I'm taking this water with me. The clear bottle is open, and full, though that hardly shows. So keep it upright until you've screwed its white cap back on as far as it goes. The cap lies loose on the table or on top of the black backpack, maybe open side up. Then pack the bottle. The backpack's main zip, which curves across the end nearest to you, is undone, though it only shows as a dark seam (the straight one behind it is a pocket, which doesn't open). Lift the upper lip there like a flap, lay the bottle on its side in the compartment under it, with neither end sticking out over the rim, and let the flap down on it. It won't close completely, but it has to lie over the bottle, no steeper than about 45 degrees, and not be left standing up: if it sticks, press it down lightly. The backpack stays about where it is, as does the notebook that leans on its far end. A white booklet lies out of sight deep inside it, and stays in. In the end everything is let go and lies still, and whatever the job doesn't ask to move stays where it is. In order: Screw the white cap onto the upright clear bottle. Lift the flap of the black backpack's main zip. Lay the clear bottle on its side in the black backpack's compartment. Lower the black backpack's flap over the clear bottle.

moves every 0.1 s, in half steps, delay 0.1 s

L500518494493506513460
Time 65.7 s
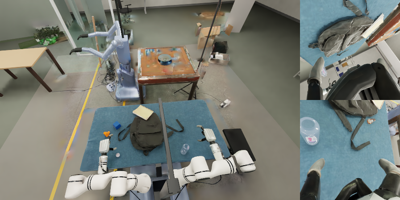C551 R600765367453579540502456590104e631697293 L414771354564554555468453582101e391707271

L500534489487514526460
L501540484485518530483
L501540484485518530500
L501542484485516530500
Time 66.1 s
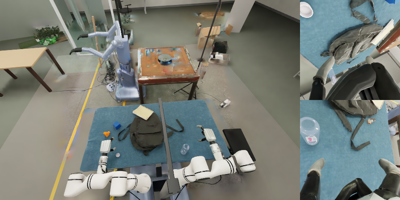C551 R600765367453579540502456590104e631697293 L414778351557569544484456589060e391705273

L500542486484516532500
L501542484483516530500
L501542484484518529500
L502544486485518527500
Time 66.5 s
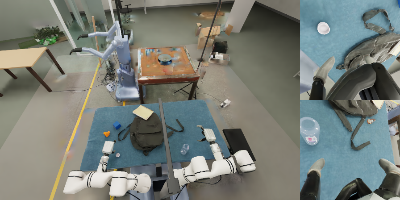C551 R600765367453579540502456590104e631697293 L414787348544585529504466594059e391703276

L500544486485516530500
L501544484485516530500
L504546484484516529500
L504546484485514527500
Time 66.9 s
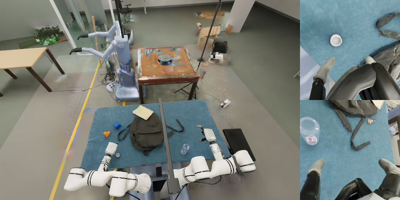C551 R600765367453579540502456590104e631697293 L414796345525596515523479595059e391703279

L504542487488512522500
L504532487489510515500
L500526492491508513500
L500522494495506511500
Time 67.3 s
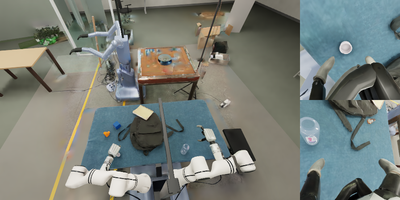C551 R600765367453579540502456590104e631697293 L414804342511599505533491594059e391704282

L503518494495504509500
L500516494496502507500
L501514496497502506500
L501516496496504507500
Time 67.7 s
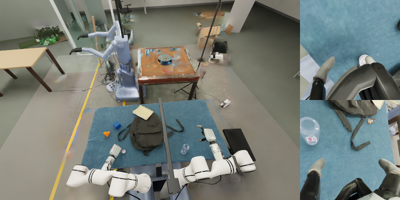C551 R600765367453579540502456590104e631697293 L414807341504600502537497593059e391706284

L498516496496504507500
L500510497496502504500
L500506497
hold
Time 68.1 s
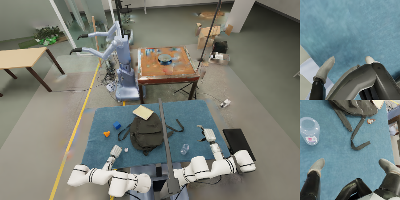C551 R600765367453579540502456590104e631697293 L414810340500600499539501592059e392707285

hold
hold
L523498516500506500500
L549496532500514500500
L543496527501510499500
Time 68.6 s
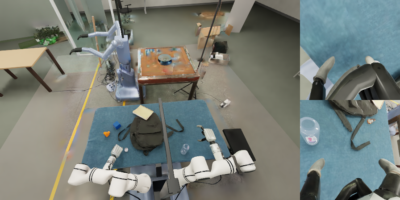C551 R600765367453579540502456590104e631697293 L417810342499600499542501591059e392707286

L539498526501510499500
L552500532500512500500
L545496528500510500500
L542506525500510497500
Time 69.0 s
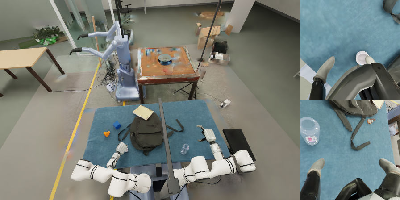C551 R600765367453579540502456590104e631697293 L426809348499600500549501587059e394708292

L541514527500512500500
L535510521500508500500
L513520509
L500528503
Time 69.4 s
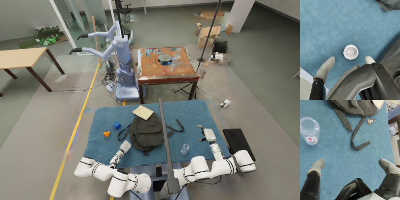C551 R600765367453579540502456590104e631697293 L433812352499600499554501584059e396711296

L500528500
L501524499
L501520499
L501516499
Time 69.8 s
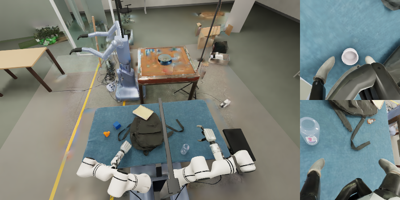C551 R600765367453579540502456590104e631697293 L433817352499600499554501584059e397716296

L500514500
L500514500
L500514500
L501512499
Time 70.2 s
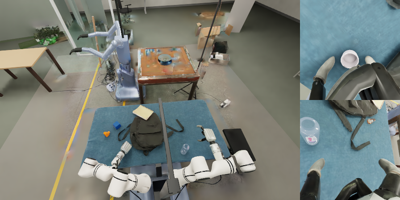C551 R600765367453579540502456590104e631697293 L433820352499600499554501584059e397718296

L501508499
L499502499
hold
hold
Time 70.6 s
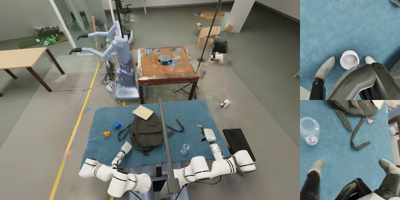C551 R600765367453579540502456590104e631697293 L434821352500600499554501584059e398719296

L499500501500500500460
L499500501500500500460
L499500501500500500472
L500500500500500500472
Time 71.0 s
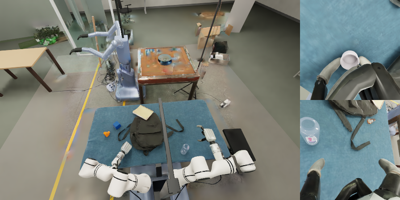C551 R600765367453579540502456590104e631697293 L433821352500600499554501584033e398719296

L500500500500500500472
hold
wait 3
R485490508503496500460 L504470498497500489490
R468482514504492498460 L507440498494500480490
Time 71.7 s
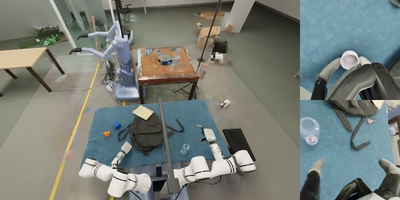C551 R600765367453579540502455589092e631696293 L434820352502600498554501584033e398718296

R471482514504492498483 L502448504495502487490
R465480514504490498500 L514454500492502482490
R455474518506488497500 L532444495488500472490
R465478514506490500500 L520456499494502483490
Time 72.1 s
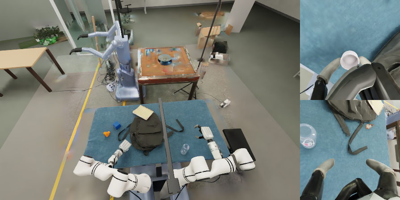C551 R593761370452578540496452588063e630695296 L437809351518598492553497585033e395707297

R464478513506490500500 L528468499495502482490
R453474519506488497500 L549466491488500469490
R441466522507484498500 L559464492488502466490
R441466519507484498500 L561470494489504468490
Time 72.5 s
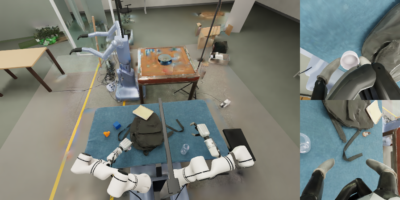C551 R584756374449577539488449585063e629693299 L445801350538591485551493585033e395700299

R443468518508484497500 L561470494488502466490
R441468516508482500500 L559468495488502466490
R440468515507482498500 L559464495489502468490
R440468515508484497500 L559462498489502468490
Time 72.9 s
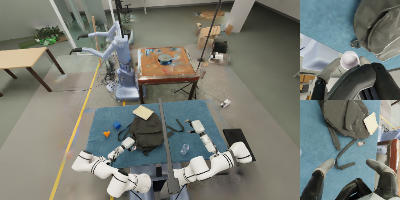C551 R572749377446575537477444580063e628691304 L458794349560577476549489586033e397699301

R440468512510484498500 L558460499488502466490
R440470512508482497500 L555458500488500466490
R437470509508480497500 L554456501488500466490
R438468508510480498500 L554454504486500465490
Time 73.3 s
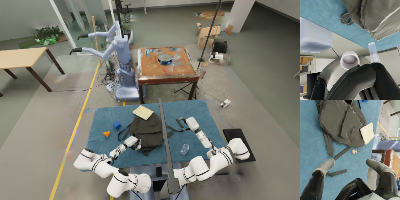C551 R560743380443574535467440573063e626689309 L470786348577556469546486588033e398699304

R438472505510482498500 L551452507488500466490
R438474505510482495500 L547452508488500466490
R435474502510480495500 L544450511488500466490
R434474501511478497500 L543450513488498466490
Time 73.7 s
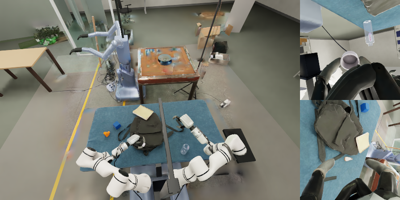C551 R547737381440573532456436564063e623688314 L480776350588531465541485590033e400701307

R438476499511478497500 L540448516487498464490
R439480498511480497500 L536448520486498465490
R439482495511480497500 L533450523488498466490
R440482494510478495500 L529450524489496465490
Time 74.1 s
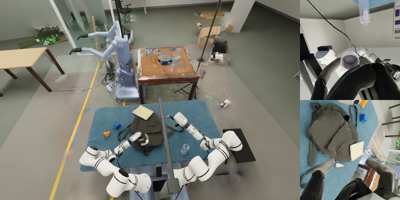C551 R534733381437572529446433551063e620688320 L488765353593503464536485592033e402705310

R442484492510478495500 L526452527486496465490
R445488492511480497500 L524454530486496465490
R444492489511480497500 L519456532489496465490
R446494488511480497500 L517456532487496464490
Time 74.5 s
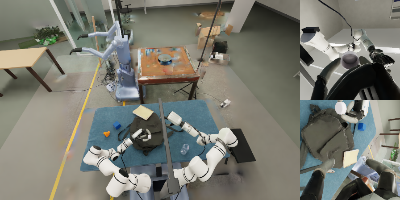C551 R523730379435572524438431537063e615688325 L493755359591475468529487595033e405710312

R447496486511478497500 L513458536486496465490
R449500488511478497500 L508462538488496466490
R470500494507488498500 L505478524494496480490
R474502492504490498500 L503482520495496482490
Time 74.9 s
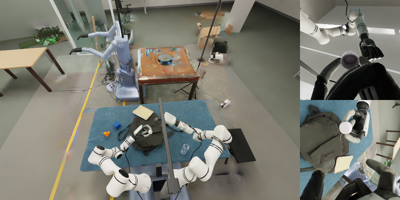C551 R513729376433572520432430523063e611690331 L495747366584452474524489597033e408717314

R470502491506488497500 L501478525491496478490
R470504491507488498500 L501480525492498479490
R483502495504494498500 L500488514497498489490
R487502496503494500500 L499490513498498490490
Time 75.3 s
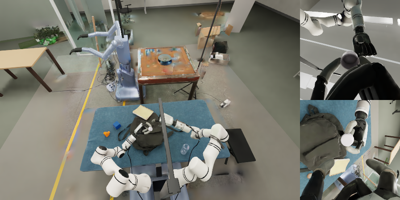C551 R508730375433572518430430515063e608691334 L495743370577440478521492597033e410720315

R487502496503494500500 L498488514495498487490
R487502496503494500500 L498490514495498487490
R489502495501494499500 L499492513497498489490
R489502495504496498500 L498492514498498490490
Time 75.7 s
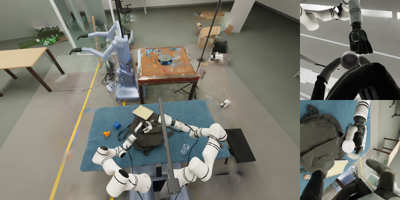C551 R505730374432572516429430511063e606692335 L494742372572433481519493598034e412722316

R489502495504496498500 L498490514497498489490
R490502496 L499492513497498492490
R494502500 L500496506
hold
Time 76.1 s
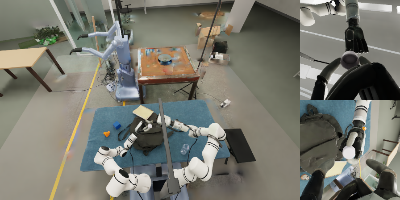C551 R503730373432572516428431508063e605692336 L494740375568429483518494598034e413724316

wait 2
R486516500501498499500
R476526502
R476528502498500496500
R487516502
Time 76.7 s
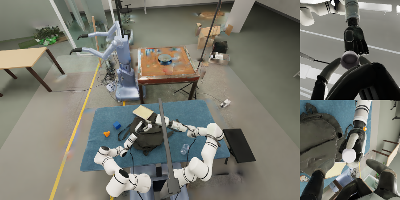C551 R500733373433573516428431507063e603694338 L494740375568428483518494598034e413724316

R490512502
R487514502
R487516502
R490514502
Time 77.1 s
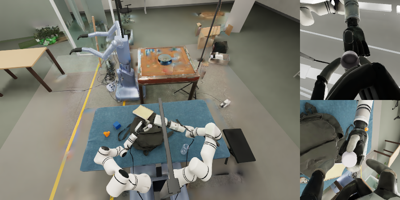C551 R498736374434573516427432508063e601697339 L494740375568428483518494598034e413724316

R494508500
R493508502
R492510503
R492512503
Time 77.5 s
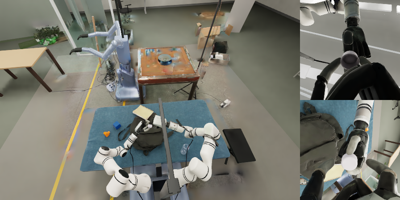C551 R496738374434573516427432508063e600698340 L494740375568428483518494598034e413724316

R494508503
R497504500
hold
hold
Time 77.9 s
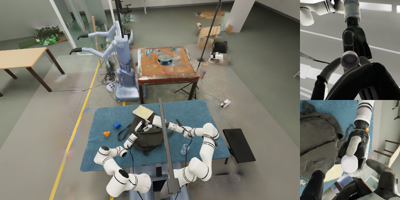C551 R495739374434573516427432508062e599700341 L494740375568428483518494598034e413724316

hold
R500500500500500500460
R500500500500500500460
R500500500500500500468
R500500500500500500471
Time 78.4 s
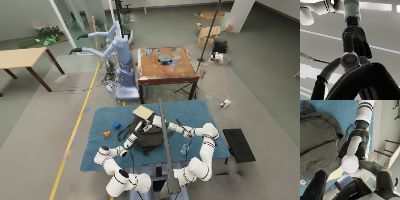C551 R495739375434573516427432508033e599700341 L494740375568428483518494598034e413724316

R500500500500500500471
R500500500500500500471
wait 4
L500500500500500500540
L500500500500500500540
L500500500500500500540
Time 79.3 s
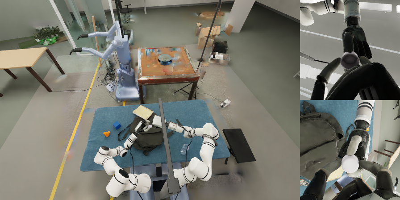C551 R495739375434573516427432508033e599700341 L494740375568428483518494598048e413724316

L500500500500500500539
L500500500500500500529
L500500500500500500513
hold
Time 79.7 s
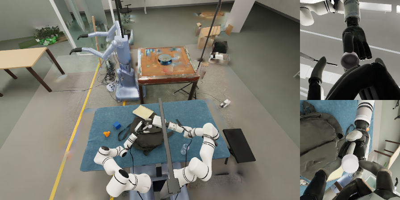C551 R495739375434573516427432508033e599700341 L494740375568428483518494598094e413724316

hold
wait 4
L490524502500500503500
L480548506500502506500
R504488496501496496490 L507558501499502513500
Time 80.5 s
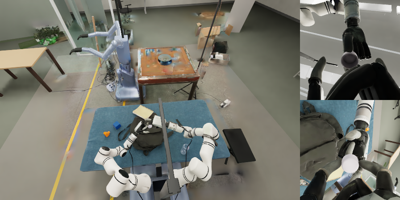C551 R495739375434573516427432508033e599699341 L492743376568429483518494598095e414726316

R508478491501494493490 L538554494501502520500
R510474493503494491490 L546548494499504518500
R500484492501492487490 L551540495499504518500
R491490492502488483490 L558536494499504521500
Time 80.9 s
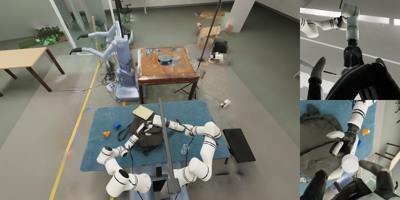C551 R496735373437576513423436505033e599693340 L499754375577439481520496598095e417728317

R488492492502486483490 L562534489499504521500
R490494496505488483490 L559532490501504520500
R493496496505488483490 L560532488501506520500
R493498496504488484490 L560534488501506520500
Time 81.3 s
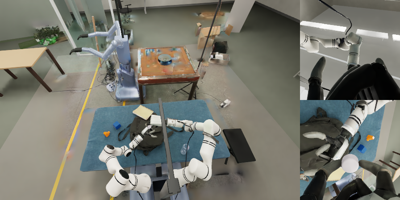C551 R494734370445583508416445496033e595684341 L512762373586453478524498597095e421727320

R496500499505488483490 L559534487501508520500
R499502499504488481490 L559536484501508520500
R499502499505488483490 L559536484503508520500
R501502499505488483490 L557536482503510520500
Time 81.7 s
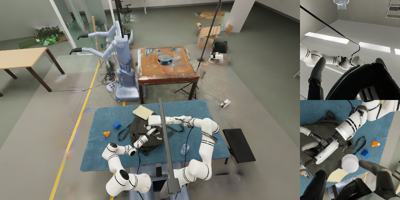C551 R492734369455589504411456488033e590678341 L524770370591469472529500596095e426727324

R506504497504486484490 L556538484503512520500
R506504500504486484490 L552536486503510520500
R507508498504486484490 L552538483506512520500
R508508497505486483490 L553538481506514520500
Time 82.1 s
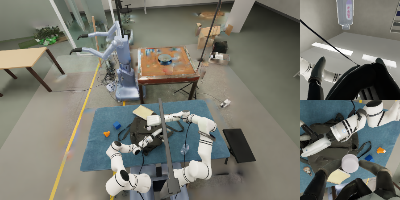C551 R493735368466594501408467478033e585674341 L535778366592484463537501593095e433727327

R510508498504488484490 L545534484506512517500
R513510501504486484490 L543534486508514518500
R518518501502484480490 L549542486512516522500
R513514501502488486490 L536530487508512515500
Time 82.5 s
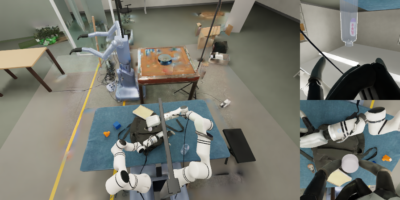C551 R496737367478598499407479468033e579673342 L545786363588500453547501588095e441727330

R514512502504488487490 L535530486506512514500
R520514502502486483490 L536536487510514515500
R517512502502488486490 L538536480509514514500
R509506503503494494490 L521522487505508510500
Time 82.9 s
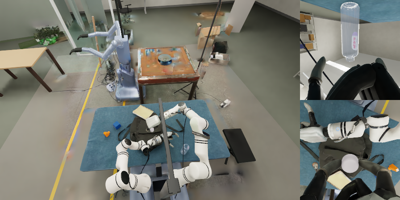C551 R499740367489599499409490460033e574674344 L553793360583513446555500584095e450727331

R509506503501494493490 L517516488503504506500
R513508504500492492490 L520516491503504503500
R511506502501494493490 L519516488
R511506502503496494490 L515514490502502504500
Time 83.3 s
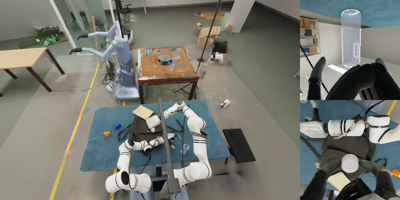C551 R501741367494600499411495456033e571676345 L557796358580518443558500582095e455728331

R507504501501496496490 L511512491
R507504501501496496490 L511506494500502500500
R507504501501496496490 L510508493
R507504501500496494490 L510510493501502501500
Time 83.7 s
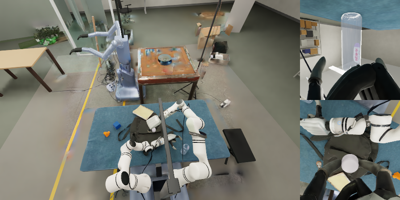C551 R503742368498600500412498453033e569677345 L559799357579519442559501581095e457730330

R506504503 L510510493500502503500e517498499
R503502503 L506504497e513494501
hold
hold
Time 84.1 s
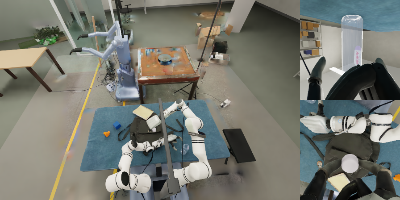C551 R504743368500600500412500452033e568678346 L561800355578521441560501580095e460730330

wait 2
L522502485
L540504472
L536504470
L526504478
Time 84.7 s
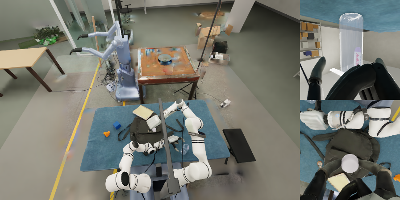C551 R504743368500600500412500452033e568678346 L565801352578521441560501580096e462731329

L525504482
L525502482
L521502487
L515502490
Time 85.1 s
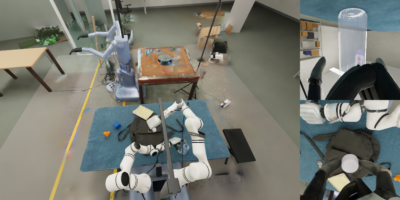C551 R504743368500600500412500452033e568678346 L570801349578521441560501580096e465733327

L512502490
L511500494e517494499
L511500494e520492499
L511502491
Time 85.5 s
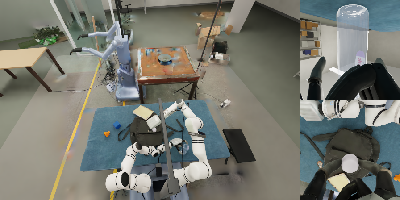C551 R504743368500600500412500452033e568678346 L573801347578521441560501580096e468733327

L511502491
L507502493
L503502494
L501502496
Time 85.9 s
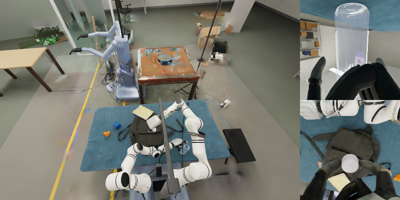C551 R504743368500600500412500452033e568678346 L574801346579521442560501580096e470733326

hold
hold
L501502499500500500460
L501502499500500500460
L500500497500500500460
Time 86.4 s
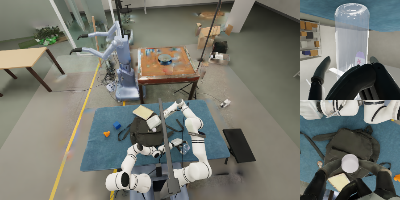C551 R504743368500600500412500452033e568678346 L574802346579521442559501580067e470733326

L500500497500500500460
L500500500500500500460
L500500503500500500460
L500500503500500500460
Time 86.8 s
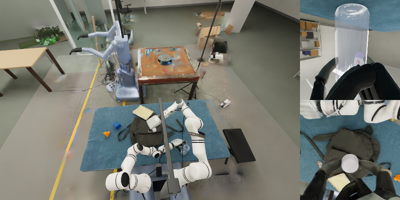C551 R504743368500600500412500452033e568678346 L575802345578521442560501580049e470733326

hold
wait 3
L482474505
L466446510
L440428529498494496490
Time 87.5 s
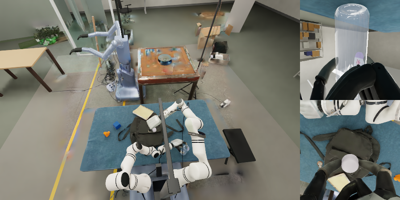C551 R504743368500600500412500452033e568678346 L572799344577522440561501579049e466730328

L421424538498492496490
L421444535499492499490
L432458529500494497490
L436466522
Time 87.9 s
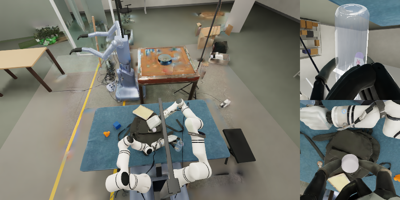C551 R504743368500600500412500452033e568678346 L558787350579521443558502581049e452719334

L460476517
L457480517501496499490
L445478512
L434476523
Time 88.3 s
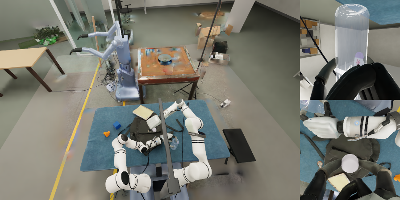C551 R504743368500600500412500452033e568678346 L547783352580520444557502582049e443714335

L458482518
L455488513500498500490
L444482513
L430482525501496499490
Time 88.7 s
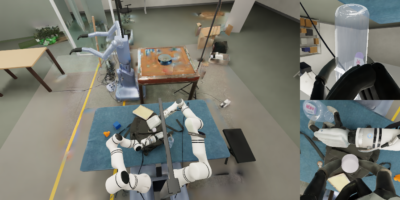C551 R504743368500600500412500452033e568678346 L536780355581520444556502583049e435710333

L457486514
L457488511
L445484515500498497490
L430486525
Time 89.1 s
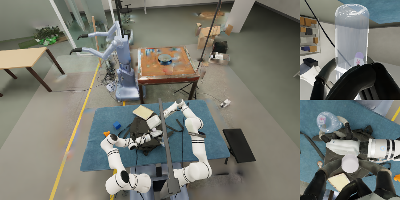C551 R504743368500600500412500452033e568678346 L525779358582519445555502583049e428706331

L455488516
L457488514501498499490
L448486514
L444490522
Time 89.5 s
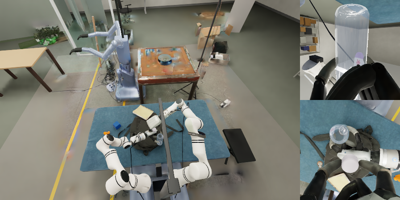C551 R504743368500600500412500452033e568678346 L514777361582519446554503584049e423703329

L457490514
L466490510
L472490509501498499490
L478490509
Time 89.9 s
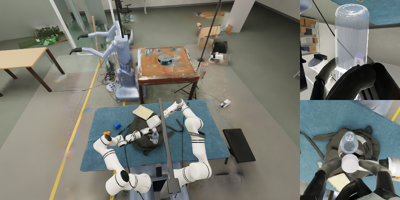C551 R504743368500600500412500452033e568678346 L505777364582520447554502584049e420701328

L482492508
L486492506
L487492505
L487490505
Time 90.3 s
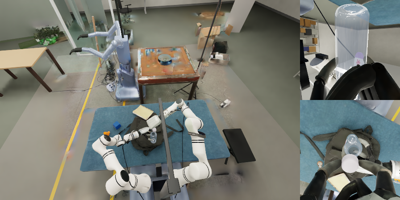C551 R504743368500600500412500452033e568678346 L501776365583520447553502585049e419700327

L486492506
L490492505
L496492504
L500492503
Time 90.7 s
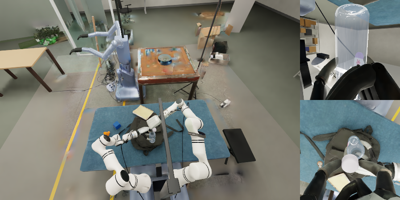C551 R504743368500600500412500452033e568678346 L499776366583520447553502585049e419699327

L501492501
L501492501
L501492501
L501494501
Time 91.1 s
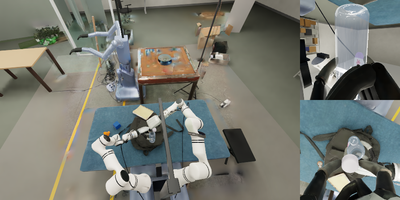C551 R504743368500600500412500452033e568678346 L499776366583520448553502585049e419699327

hold
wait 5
Re472488495
Re443484491
R504504498
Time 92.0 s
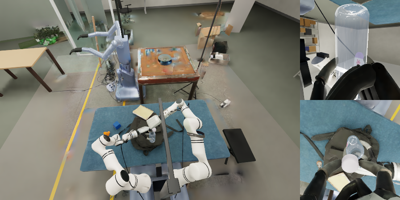C551 R504742368499600499412498452033e566677345 L499775366583519448553502585049e418699327

R503502497
R490492493504492501490
R486488495504492504490
R490492493503494503490
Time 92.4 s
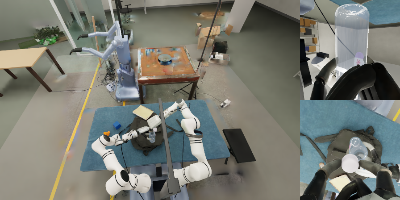C551 R505743368501600499412500453033e562677345 L499775366583519448553502585049e418699327

R496498496
R497498497
hold
R489510498 L501502499
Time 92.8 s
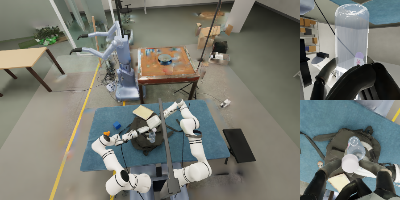C551 R504743368501600500413500451033e561677345 L499775366583519448553502585049e418699327

R476520497 L503502497
R477524495
R481522496
R489520498
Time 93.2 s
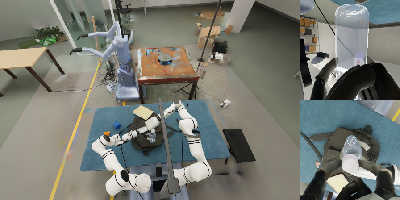C551 R501747367501600500413501451033e559678345 L499775366583519448553501585049e418699326

R493520499
R496518499
R497518500
R499518501
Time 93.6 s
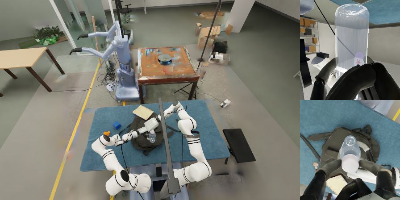C551 R499750367501600500413501451033e558680345 L499775366583519448553502585049e418699326

R499518501
R499510501
R499510501
R499512501
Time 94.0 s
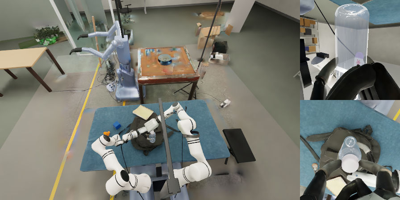C551 R499753367501600500413501451033e558681346 L499776366583519448553502585049e418699326

R499510501
R499510501
R499512501
R500510500
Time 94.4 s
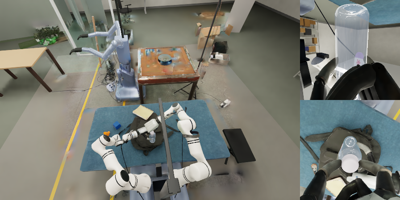C551 R499755367500600500413500451033e558682346 L499776366583520448553502585049e418699326

R501506501 L501494501
R501506501 L501494501
R501506501 L501494501
R501506501 L501494501
R501506501 L501494501
R503506503 L501496501
R503506503 L501496501
R504506501
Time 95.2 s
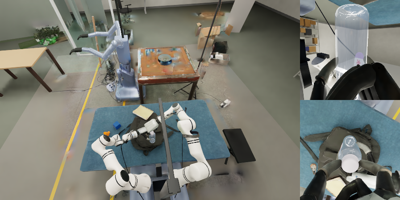C551 R499755367499600500413499451033e558683346 L499776366583520448553502585049e418699326

R503508500
R503508500
R504508501
R504508501
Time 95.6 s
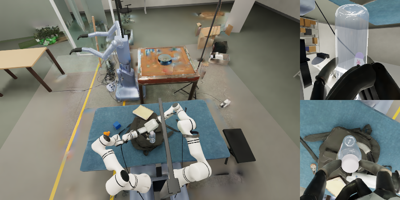C551 R499755367499600500413499451033e558681346 L499776366583520448553502585049e418699326

R503510500500516497490 L500498500500492500490
R503512500500530497490 L500498500500486500490
R506510500500536497490 L503498500499484499490
R506508500500536497490 L504496501500484497490
R507508498498536496490 L504496498500486497490
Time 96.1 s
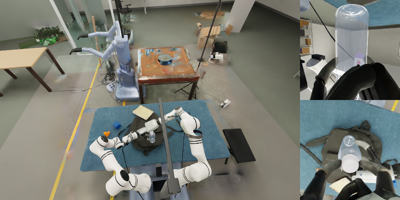C551 R498755367498600501405499469033e561672343 L498776366587521456545501589049e415699324

R507508498497534497490 L503498497499486499490
R506508497497534497490 L501500496497486500490
R506508497498536496490 L503502494497486500490
R507506496498522496490 L501502493499494499490
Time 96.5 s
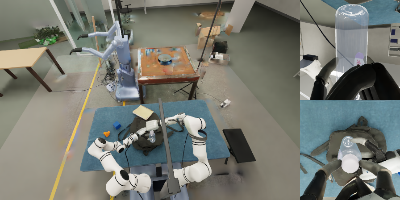C551 R498755367499600501400499493033e565664338 L499775367592520466534501594049e412701322

R505506494499506499490 L503502491
R504506498 L500504494
R504506498 L500504494
R503506497 L501504496
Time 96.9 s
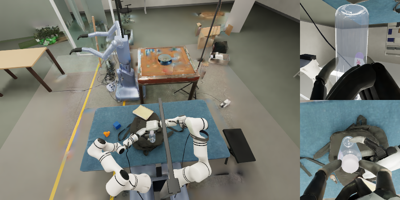C551 R499755367499600501400499499033e566662337 L499775367593519468533501595049e412701321

R504506498 L501504496
R504506498 L501504496
R504504498 L501504496
R503504500 L501502496
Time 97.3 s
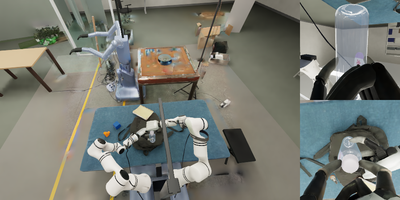C551 R499756367499600500400499499033e566661337 L499775366593519467533501594049e412702321

R503504500
R503504500
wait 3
R501502501499516499490 L500500500500492500490
R501502501499530499490 L500500500500486500490
R501500501500536497490 L503496500497484497490
R503500500499536499490 L503498500497484497490
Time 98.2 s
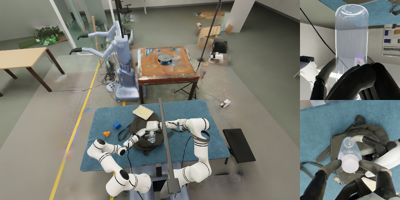C551 R498756367499600500401499512033e567659335 L499776366594521473527501596049e411703320

R504500498499536499490 L504498498499486499490
R504502498499536499490 L503498497499486499490
R503502497497538500490 L503500497497486497490
R503502497497538500490 L504500496497486497490
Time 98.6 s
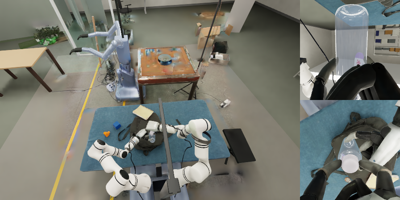C551 R498756367500600501407499537033e565655331 L499776366596521483517501599049e411705320

R503502497497536500490 L503500497499484499490
R501502499499536499490 L503500497499484499490
R501502499499536499490 L504500498500486497490
R501502499500534500490 L504500498500486497490
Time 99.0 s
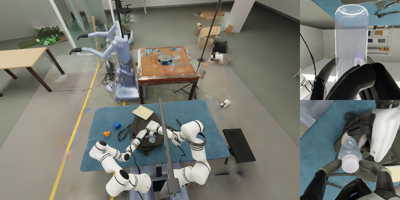C551 R498756367500600500420500561033e553653326 L499776366598520495505501600049e412709320

R501500499500534500490 L503500497499486499490
R501500499500534500490 L504500496499486499490
R500500500500534500490 L506498497499486499490
R500502500501534499490 L506500497499486499490
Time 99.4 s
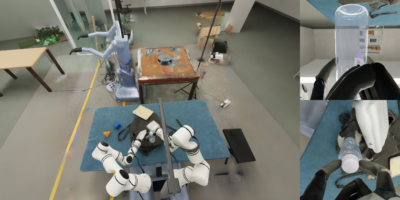C551 R498756366499600500438500578033e540652317 L499776366598520505494501600049e414715321

R499500501500536500490 L504498498500486497490
R499500499499536501490 L504498498500486497490
R499500499499522501490 L504498498500492497490
R499500499500506500490 L503500497
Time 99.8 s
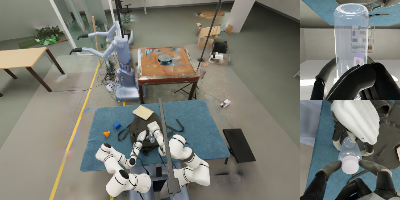C551 R498756367500600500458500591033e529652306 L499776367597520515484501599049e417721321

L503500497
L504500498
L504500498
L504500498
L504500498
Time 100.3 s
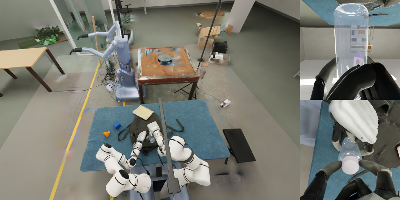C551 R498756367500600500459500591033e528653304 L499775366597519516484502599049e417722320

hold
hold
hold
R498500514500508500490 L500500514500494500490
R497500530500514500490 L498500528500488500490
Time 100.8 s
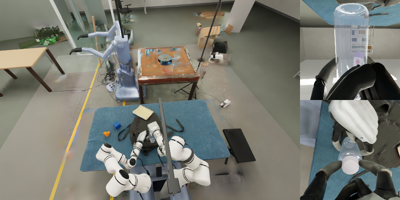C551 R498756367500600500460500592033e528653304 L499776367597519516483502599049e417722321

R494498536501514501490 L495498534500484500490
R495498528501512501490 L497498527500486500490
R497500524500510500490e498506511 L498500523500490500490
R498500514500506500490e505502515 L499500513
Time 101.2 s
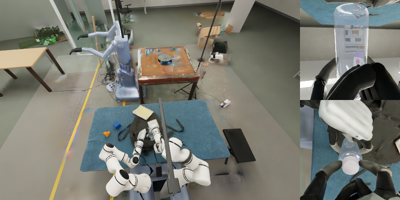C551 R498756373501600500468500595033e526655303 L499776373595519525474501597049e420725322

R498498511500506503490 L499500510500496500490
R498498514500506503490 L499498513500494500490
R498500517500508503490 L499500516500492500490
R498500517499508501490 L499500516500494500490
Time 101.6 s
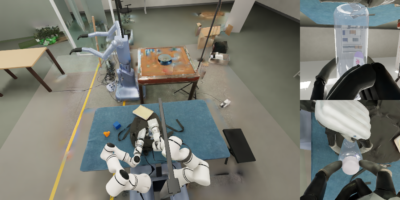C551 R497756375500600500472500596032e526655305 L498775375594519529470501596049e422725322

R498500517500508500490 L498500514499494501490
R499498510 L500500508
R502498504e505500510
R500500503e506498511
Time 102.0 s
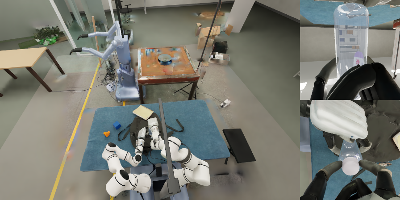C551 R497756377500600500476500597032e525656305 L498775378593520532467502594049e424726323

hold
hold
hold
R500498500500500500522
R500498500500500500522
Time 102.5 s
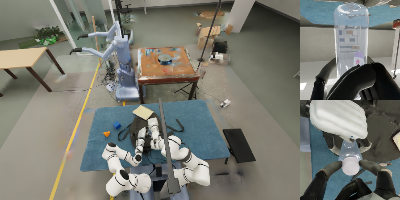C551 R497756378500600500476500597032e525656306 L498775378593520532467502594049e424726323

R500500500500500500517
R499498501500498500506 L497506497
L497506497
L496504499
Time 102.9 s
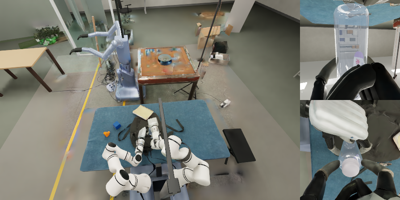C551 R497756378500600500476500597042e526656307 L499775378593519532467501595049e424726323

L497504500
R507480501501490501500
R513458504501478501500
R534464513504470501500
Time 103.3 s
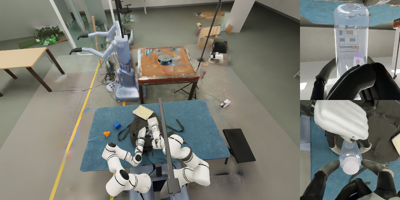C551 R497754378499600500470500595042e530654309 L498775378593520532467501594049e424726323

R549482515507466504500
R564504516506468503500 L484498499499504510490
R564514519506466505500 L472496498496508519490
R567526519507468507500 L463494501495510523490
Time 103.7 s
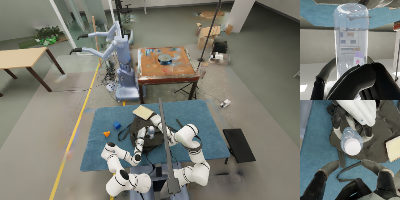C551 R506751380496600504446495584042e549652322 L496776377592525530469501595049e422723324

R570534516507470507500 L466494498495510523490
R558548499509474508500 L470494500496508521490
R548556490512478508500 L476494499496508519490
R531554482507482507500 L480496501496508516490
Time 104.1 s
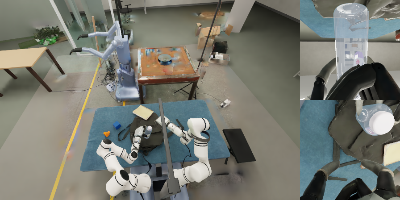C551 R517759381489599509429486569042e568662337 L490775377589540523475500597049e419712325

R518552475507490507500 L482496499498506514490
R506556467509492508500 L480498498496506516490
R500562456505494510500 L480498498496508516490
R502536474503498506500 L489496500499504510490
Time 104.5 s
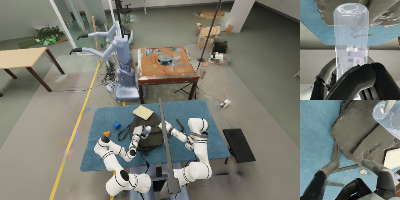C551 R520770376483598514424478562042e574680346 L485775377585550517480500598049e417704326

R496536472503498506500 L490498499499504510490
R489544465506498508500 L486498498496506513490
R486558451505500510500 L479498499496506516490
R491532472503500508500 L489498500499504510490
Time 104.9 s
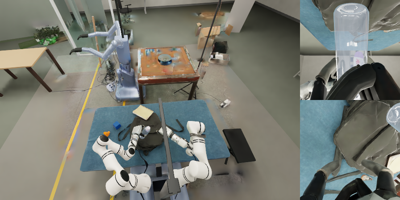C551 R519779369479596518425473560042e575696349 L482775376581558513484501599049e417698326

R491536472502500507500 L490498499499504510490
R489548471507500507500 L486498498498508514490
R484562455503498508500 L482498499496508516490
R491534475503500506500 L489498500497504509490
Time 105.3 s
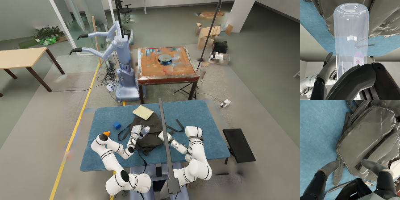C551 R517788363475594521426467559042e576713347 L479775376576565509488501599049e418693326

R489538479503500506500 L490498499497504509490
R487552479506500508500 L484500496498506514490
R483564471504498507500 L482500499498506517490
R481564485504500507500 L480500498496508519490
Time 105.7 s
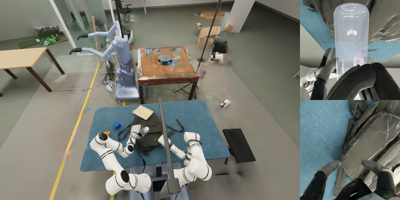C551 R515798358470593524427462558042e575727343 L477775375570571504491502600049e419688325

R479566496506500505500 L476500497496510521490
R479552511 L473500499495508523490
R478534521 L474500498494508524490
R485514527e508506494 L476500499497510524490
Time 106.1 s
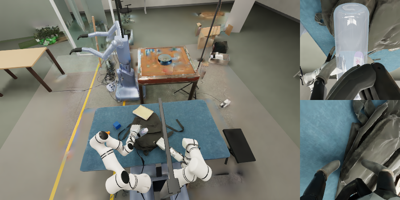C551 R511810358468591526429459557042e573738336 L472776374558582497498505600049e422681325

R491502524e514498500 L476502499497510524490
R499494521 L477502498495508523490
R501486517 L477500498495508523490
R499476513 L477502498495510523490
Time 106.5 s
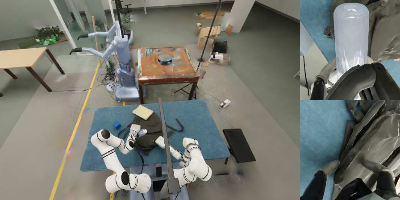C551 R509810362468591526428459556043e574737337 L467777373542590490504509600049e426675326

R499470513 L479504499495510523490
R498464520496496502500 L480504498497508524490
R497458530489492500500 L480504498497508524490
R497448535487490499500 L480504495494510524490e523494505
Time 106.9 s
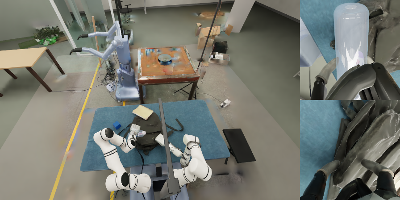C551 R509804365467592522428460557043e575730341 L463778372525596484510514599049e432671326

R496440537487492499500 L480504495495508523490e521494506
R494442541486492498500 L484506496496508521490
R495446547487490499500 L483506498497510524490
R496452557486490498500 L487502499498504514490
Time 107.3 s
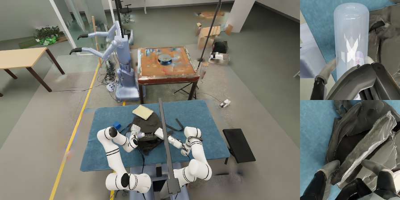C551 R507793373465593508424467556043e574712348 L459779371507598479515520597049e437670328

R495460561480492495500 L496500502
R497468568480496495500 L497498503
R497476571480498495500
R498486575480498492500
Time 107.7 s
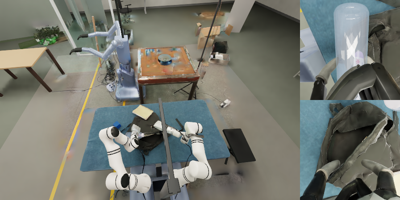C551 R506785384465593490422477559043e572698349 L458779371503598478515521597049e439670328

R498492572483498492500 L496500502
R502498548493498493500
R500506535494498495500
R497510533489498498500
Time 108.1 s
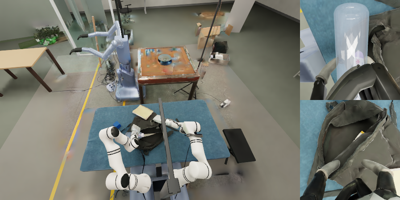C551 R505783396467592478422487561043e569695349 L458779371503598478515521597049e439670328

R500506538493498496500
R501506531494498495500
R501506517
R499506513499498499500
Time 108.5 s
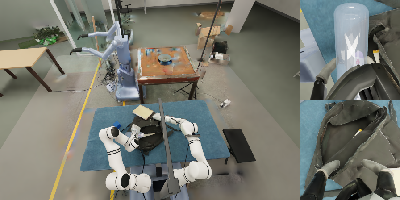C551 R504784402469590471422492561043e566700349 L458779371503598479515521597049e439670328

R500508511496498499500
R502508515497498497500
R499506513496498499500
R500508514497498497500
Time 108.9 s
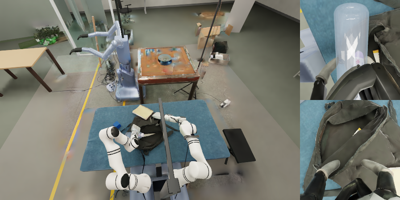C551 R504785405469589467421495562043e565704349 L458779371503598479515521597049e439670328

R502508513497498497500
R502506507
R501504501
hold
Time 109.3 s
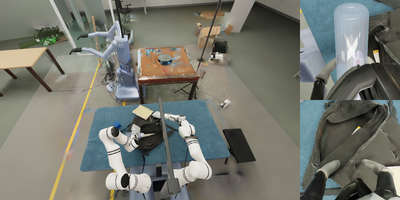C551 R504786407470589466421497561043e564708349 L458779371503598479515521597049e440671329

hold
L526514502
L551530504497500503490
L562534501
L561534502497500500490
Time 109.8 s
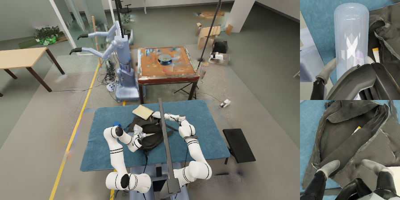C551 R504786407470589466421497561043e564708349 L464783372501598478514522597049e446674331

L560536504496498502490
L559534501
L558536499497500500490
L558540502497498503490
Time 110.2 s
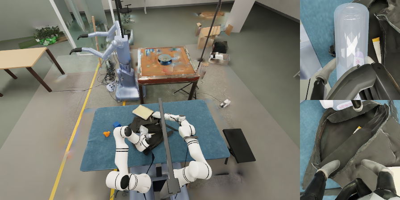C551 R504786407470589466421497561043e564708349 L476790373500597476513524596050e457681335

L557536501
L557540501496500502490
L554542504
L547536500
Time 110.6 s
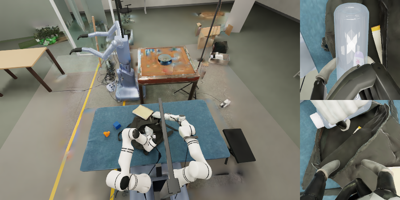C551 R504786407470589466421497561043e564708349 L487798375498597475512525596050e468690335

L532536497499500501490
L523536502
L520532502
L513528501499498501490
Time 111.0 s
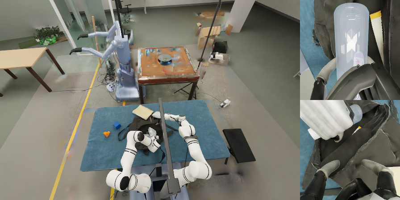C551 R504786407470589466421497561043e564708349 L493805375498597474512526596050e474697334

L507522501
L506518500
L503516500
L501510499
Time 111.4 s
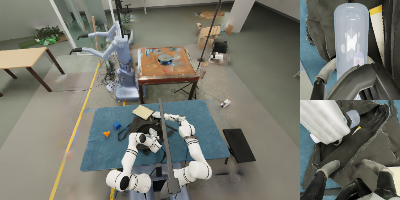C551 R504786407470589466421497561043e564708349 L495809376497597474511526596050e477702334

L500512497499500501490
L500516497
L500518497499498501490
L500514494
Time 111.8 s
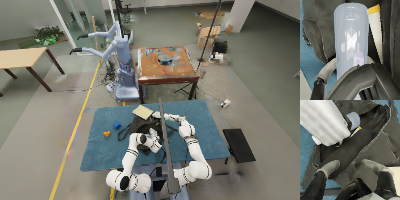C551 R504786407470589465421497561043e564708349 L495811377496597475510525596050e477704333

L498510493
L498506493
L498506493
L498504493
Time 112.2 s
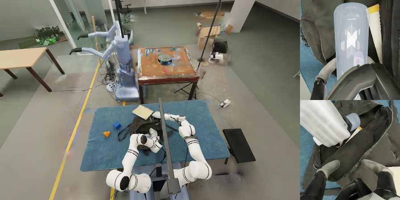C551 R504786407470589465421497561043e564708349 L495812377496597475510525596049e478705333

L498504493
L498504493
L500504494
L501502496
hold
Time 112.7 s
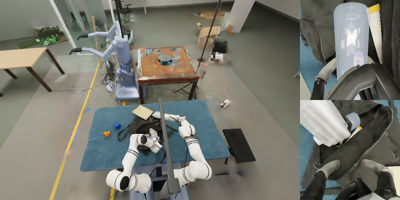C551 R504786407470589465421497561043e564708349 L495812377496597475510526596049e478705333

L500502497500500500534
L501500499500500500534
L501500499500500500523
L502498504500500500506
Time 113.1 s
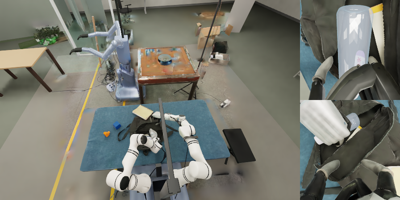C551 R504786407470589466421497561043e564708349 L494813376496596474509526596070e478705333

L502498504
L502498504
L502498504
L502498504
L502498504
L499480504
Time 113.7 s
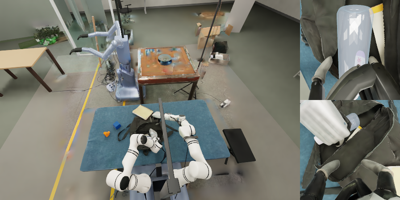C551 R504786407470589466421497561043e564708349 L494813376496596473509527596071e478704333

L495462506
L476442502501502499500
L462432494
L437432491500502497500
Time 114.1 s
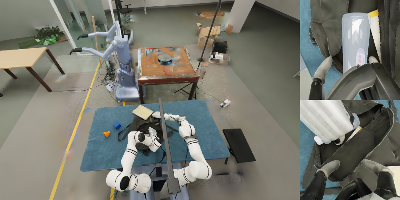C551 R504786407470589466421497561043e564708349 L492804376497597474511526596071e473696334

L423438486500504494500
L419452487
L427464490501502499500
L437472488e432472494
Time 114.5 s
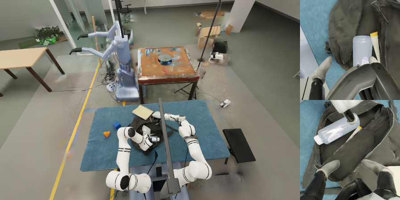C551 R504786407470589466421497561043e564708349 L478792374500597475514525596071e459683335

L435474491501500499500
L436474492
L437476491501500499500
L462486494
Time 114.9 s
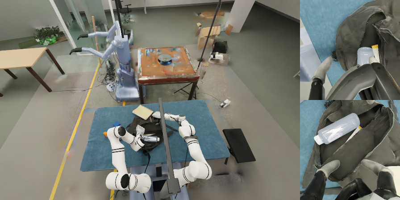C551 R504786407470589466421497561043e564708349 L465787373502597476515523596071e446678333

L469490493
L470490491
L466490493
L474494492500502500500
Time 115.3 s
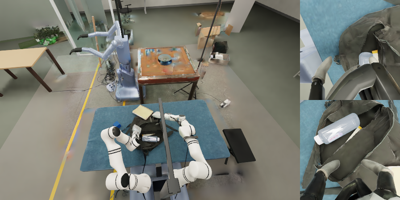C551 R504786407470589466421497561043e564708349 L459784372502597477515523596072e439674330

L480496492
L481496494
L483496495
L483498492
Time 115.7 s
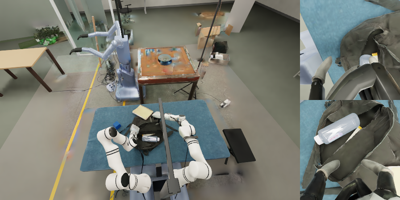C551 R504786407470589466421497561043e564708349 L455782372502597477516522596072e435673328

L486498492
L487498493
L493500493
L496504493
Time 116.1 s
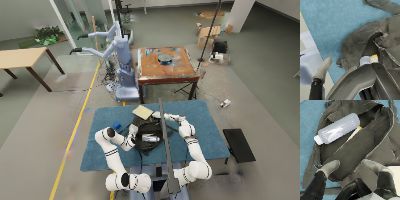C551 R504786407470589466421497561043e564708349 L453781372502597477516522596072e433671327

L497504494
L497504494
L498504493
L497504494
L498502496
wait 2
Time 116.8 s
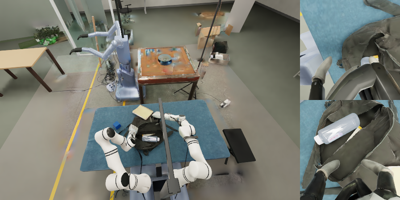C551 R504786407470589466421497561043e564708349 L452781372502597477516523596072e433671327

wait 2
R500494489507500501500
R501488476516500501500
R503484453516502504500
R504486438517502505500
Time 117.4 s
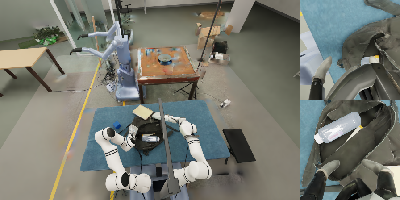C551 R505785403471592474420491559044e566702349 L452781371502597477516523596072e433671327

R503494429516502507500
R505502428517502505500
R508510430517502505500
R508514433519502506500
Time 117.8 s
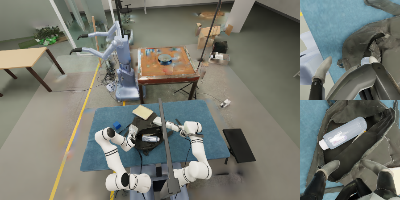C551 R506785390469595491420480556044e571697349 L452781371502597477516523596072e433671327

R505522436519504506500
R502528439520506505500
R504518440513506504500
R505506442506506505500
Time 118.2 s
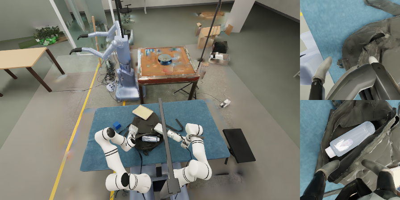C551 R507789378468594507421469554044e575705349 L452781371502597477516523596072e433671327

R505488445504506504500
R506480440
R529476466
R554480495
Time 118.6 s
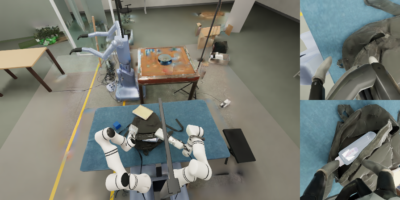C551 R509787366466593510423466555044e578708348 L452781371502597477516523596072e433671327

R569482520
R570484525
R557488524
R556488525
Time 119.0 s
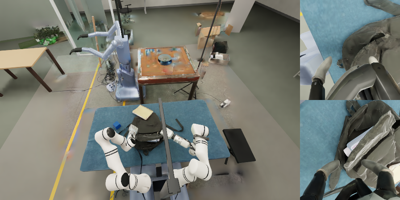C551 R521784368465593509424466555044e585703347 L452781371502597477516523596072e433671327

R555486526
R556488531
R533494517
R526496516
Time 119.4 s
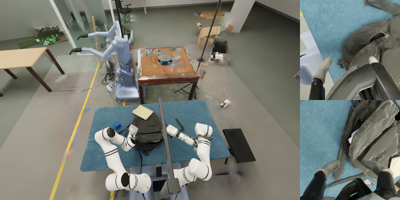C551 R531781373466593510424466555044e590699345 L452781371502597477516523596072e433671327

R525494515
R527494517
R523496513
R520496511
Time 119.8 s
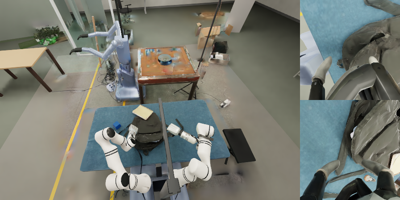C551 R535780375466593510424466555044e591698345 L452781371502597477516523596072e433671327

R517496511
R515496511
R516496509
R516496509
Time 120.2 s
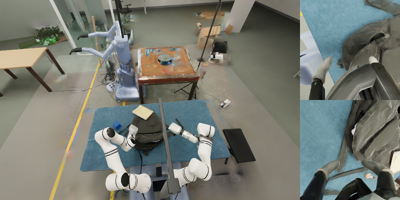C551 R538780376466593510424466555044e593698344 L452781371502597477516523596072e433671327

R510498507
R504500504
hold
hold
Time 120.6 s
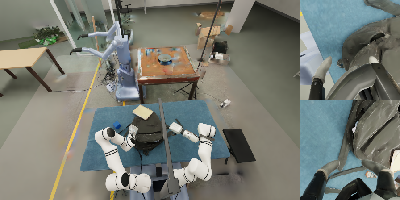C551 R540780377466593510424466555044e593697344 L452781371502597477516523596072e433671327

hold
hold
hold
hold
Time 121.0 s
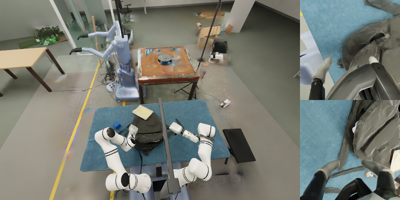C551 R540780377466593510424466555044e593697344 L452781371502597477516523596072e433671327

hold
hold
hold
hold
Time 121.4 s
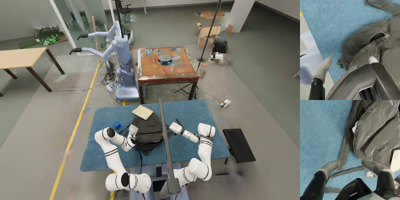C551 R540780377466593510424466555044e593697344 L452781371502597477516523596072e433671327

hold
hold
hold
hold
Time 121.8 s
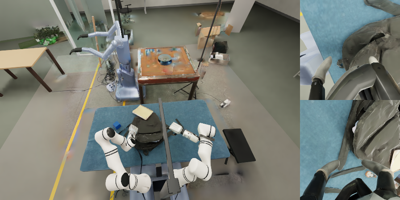C551 R540780377466593510424466555044e593697344 L452781371502597477516523596072e433671327

done
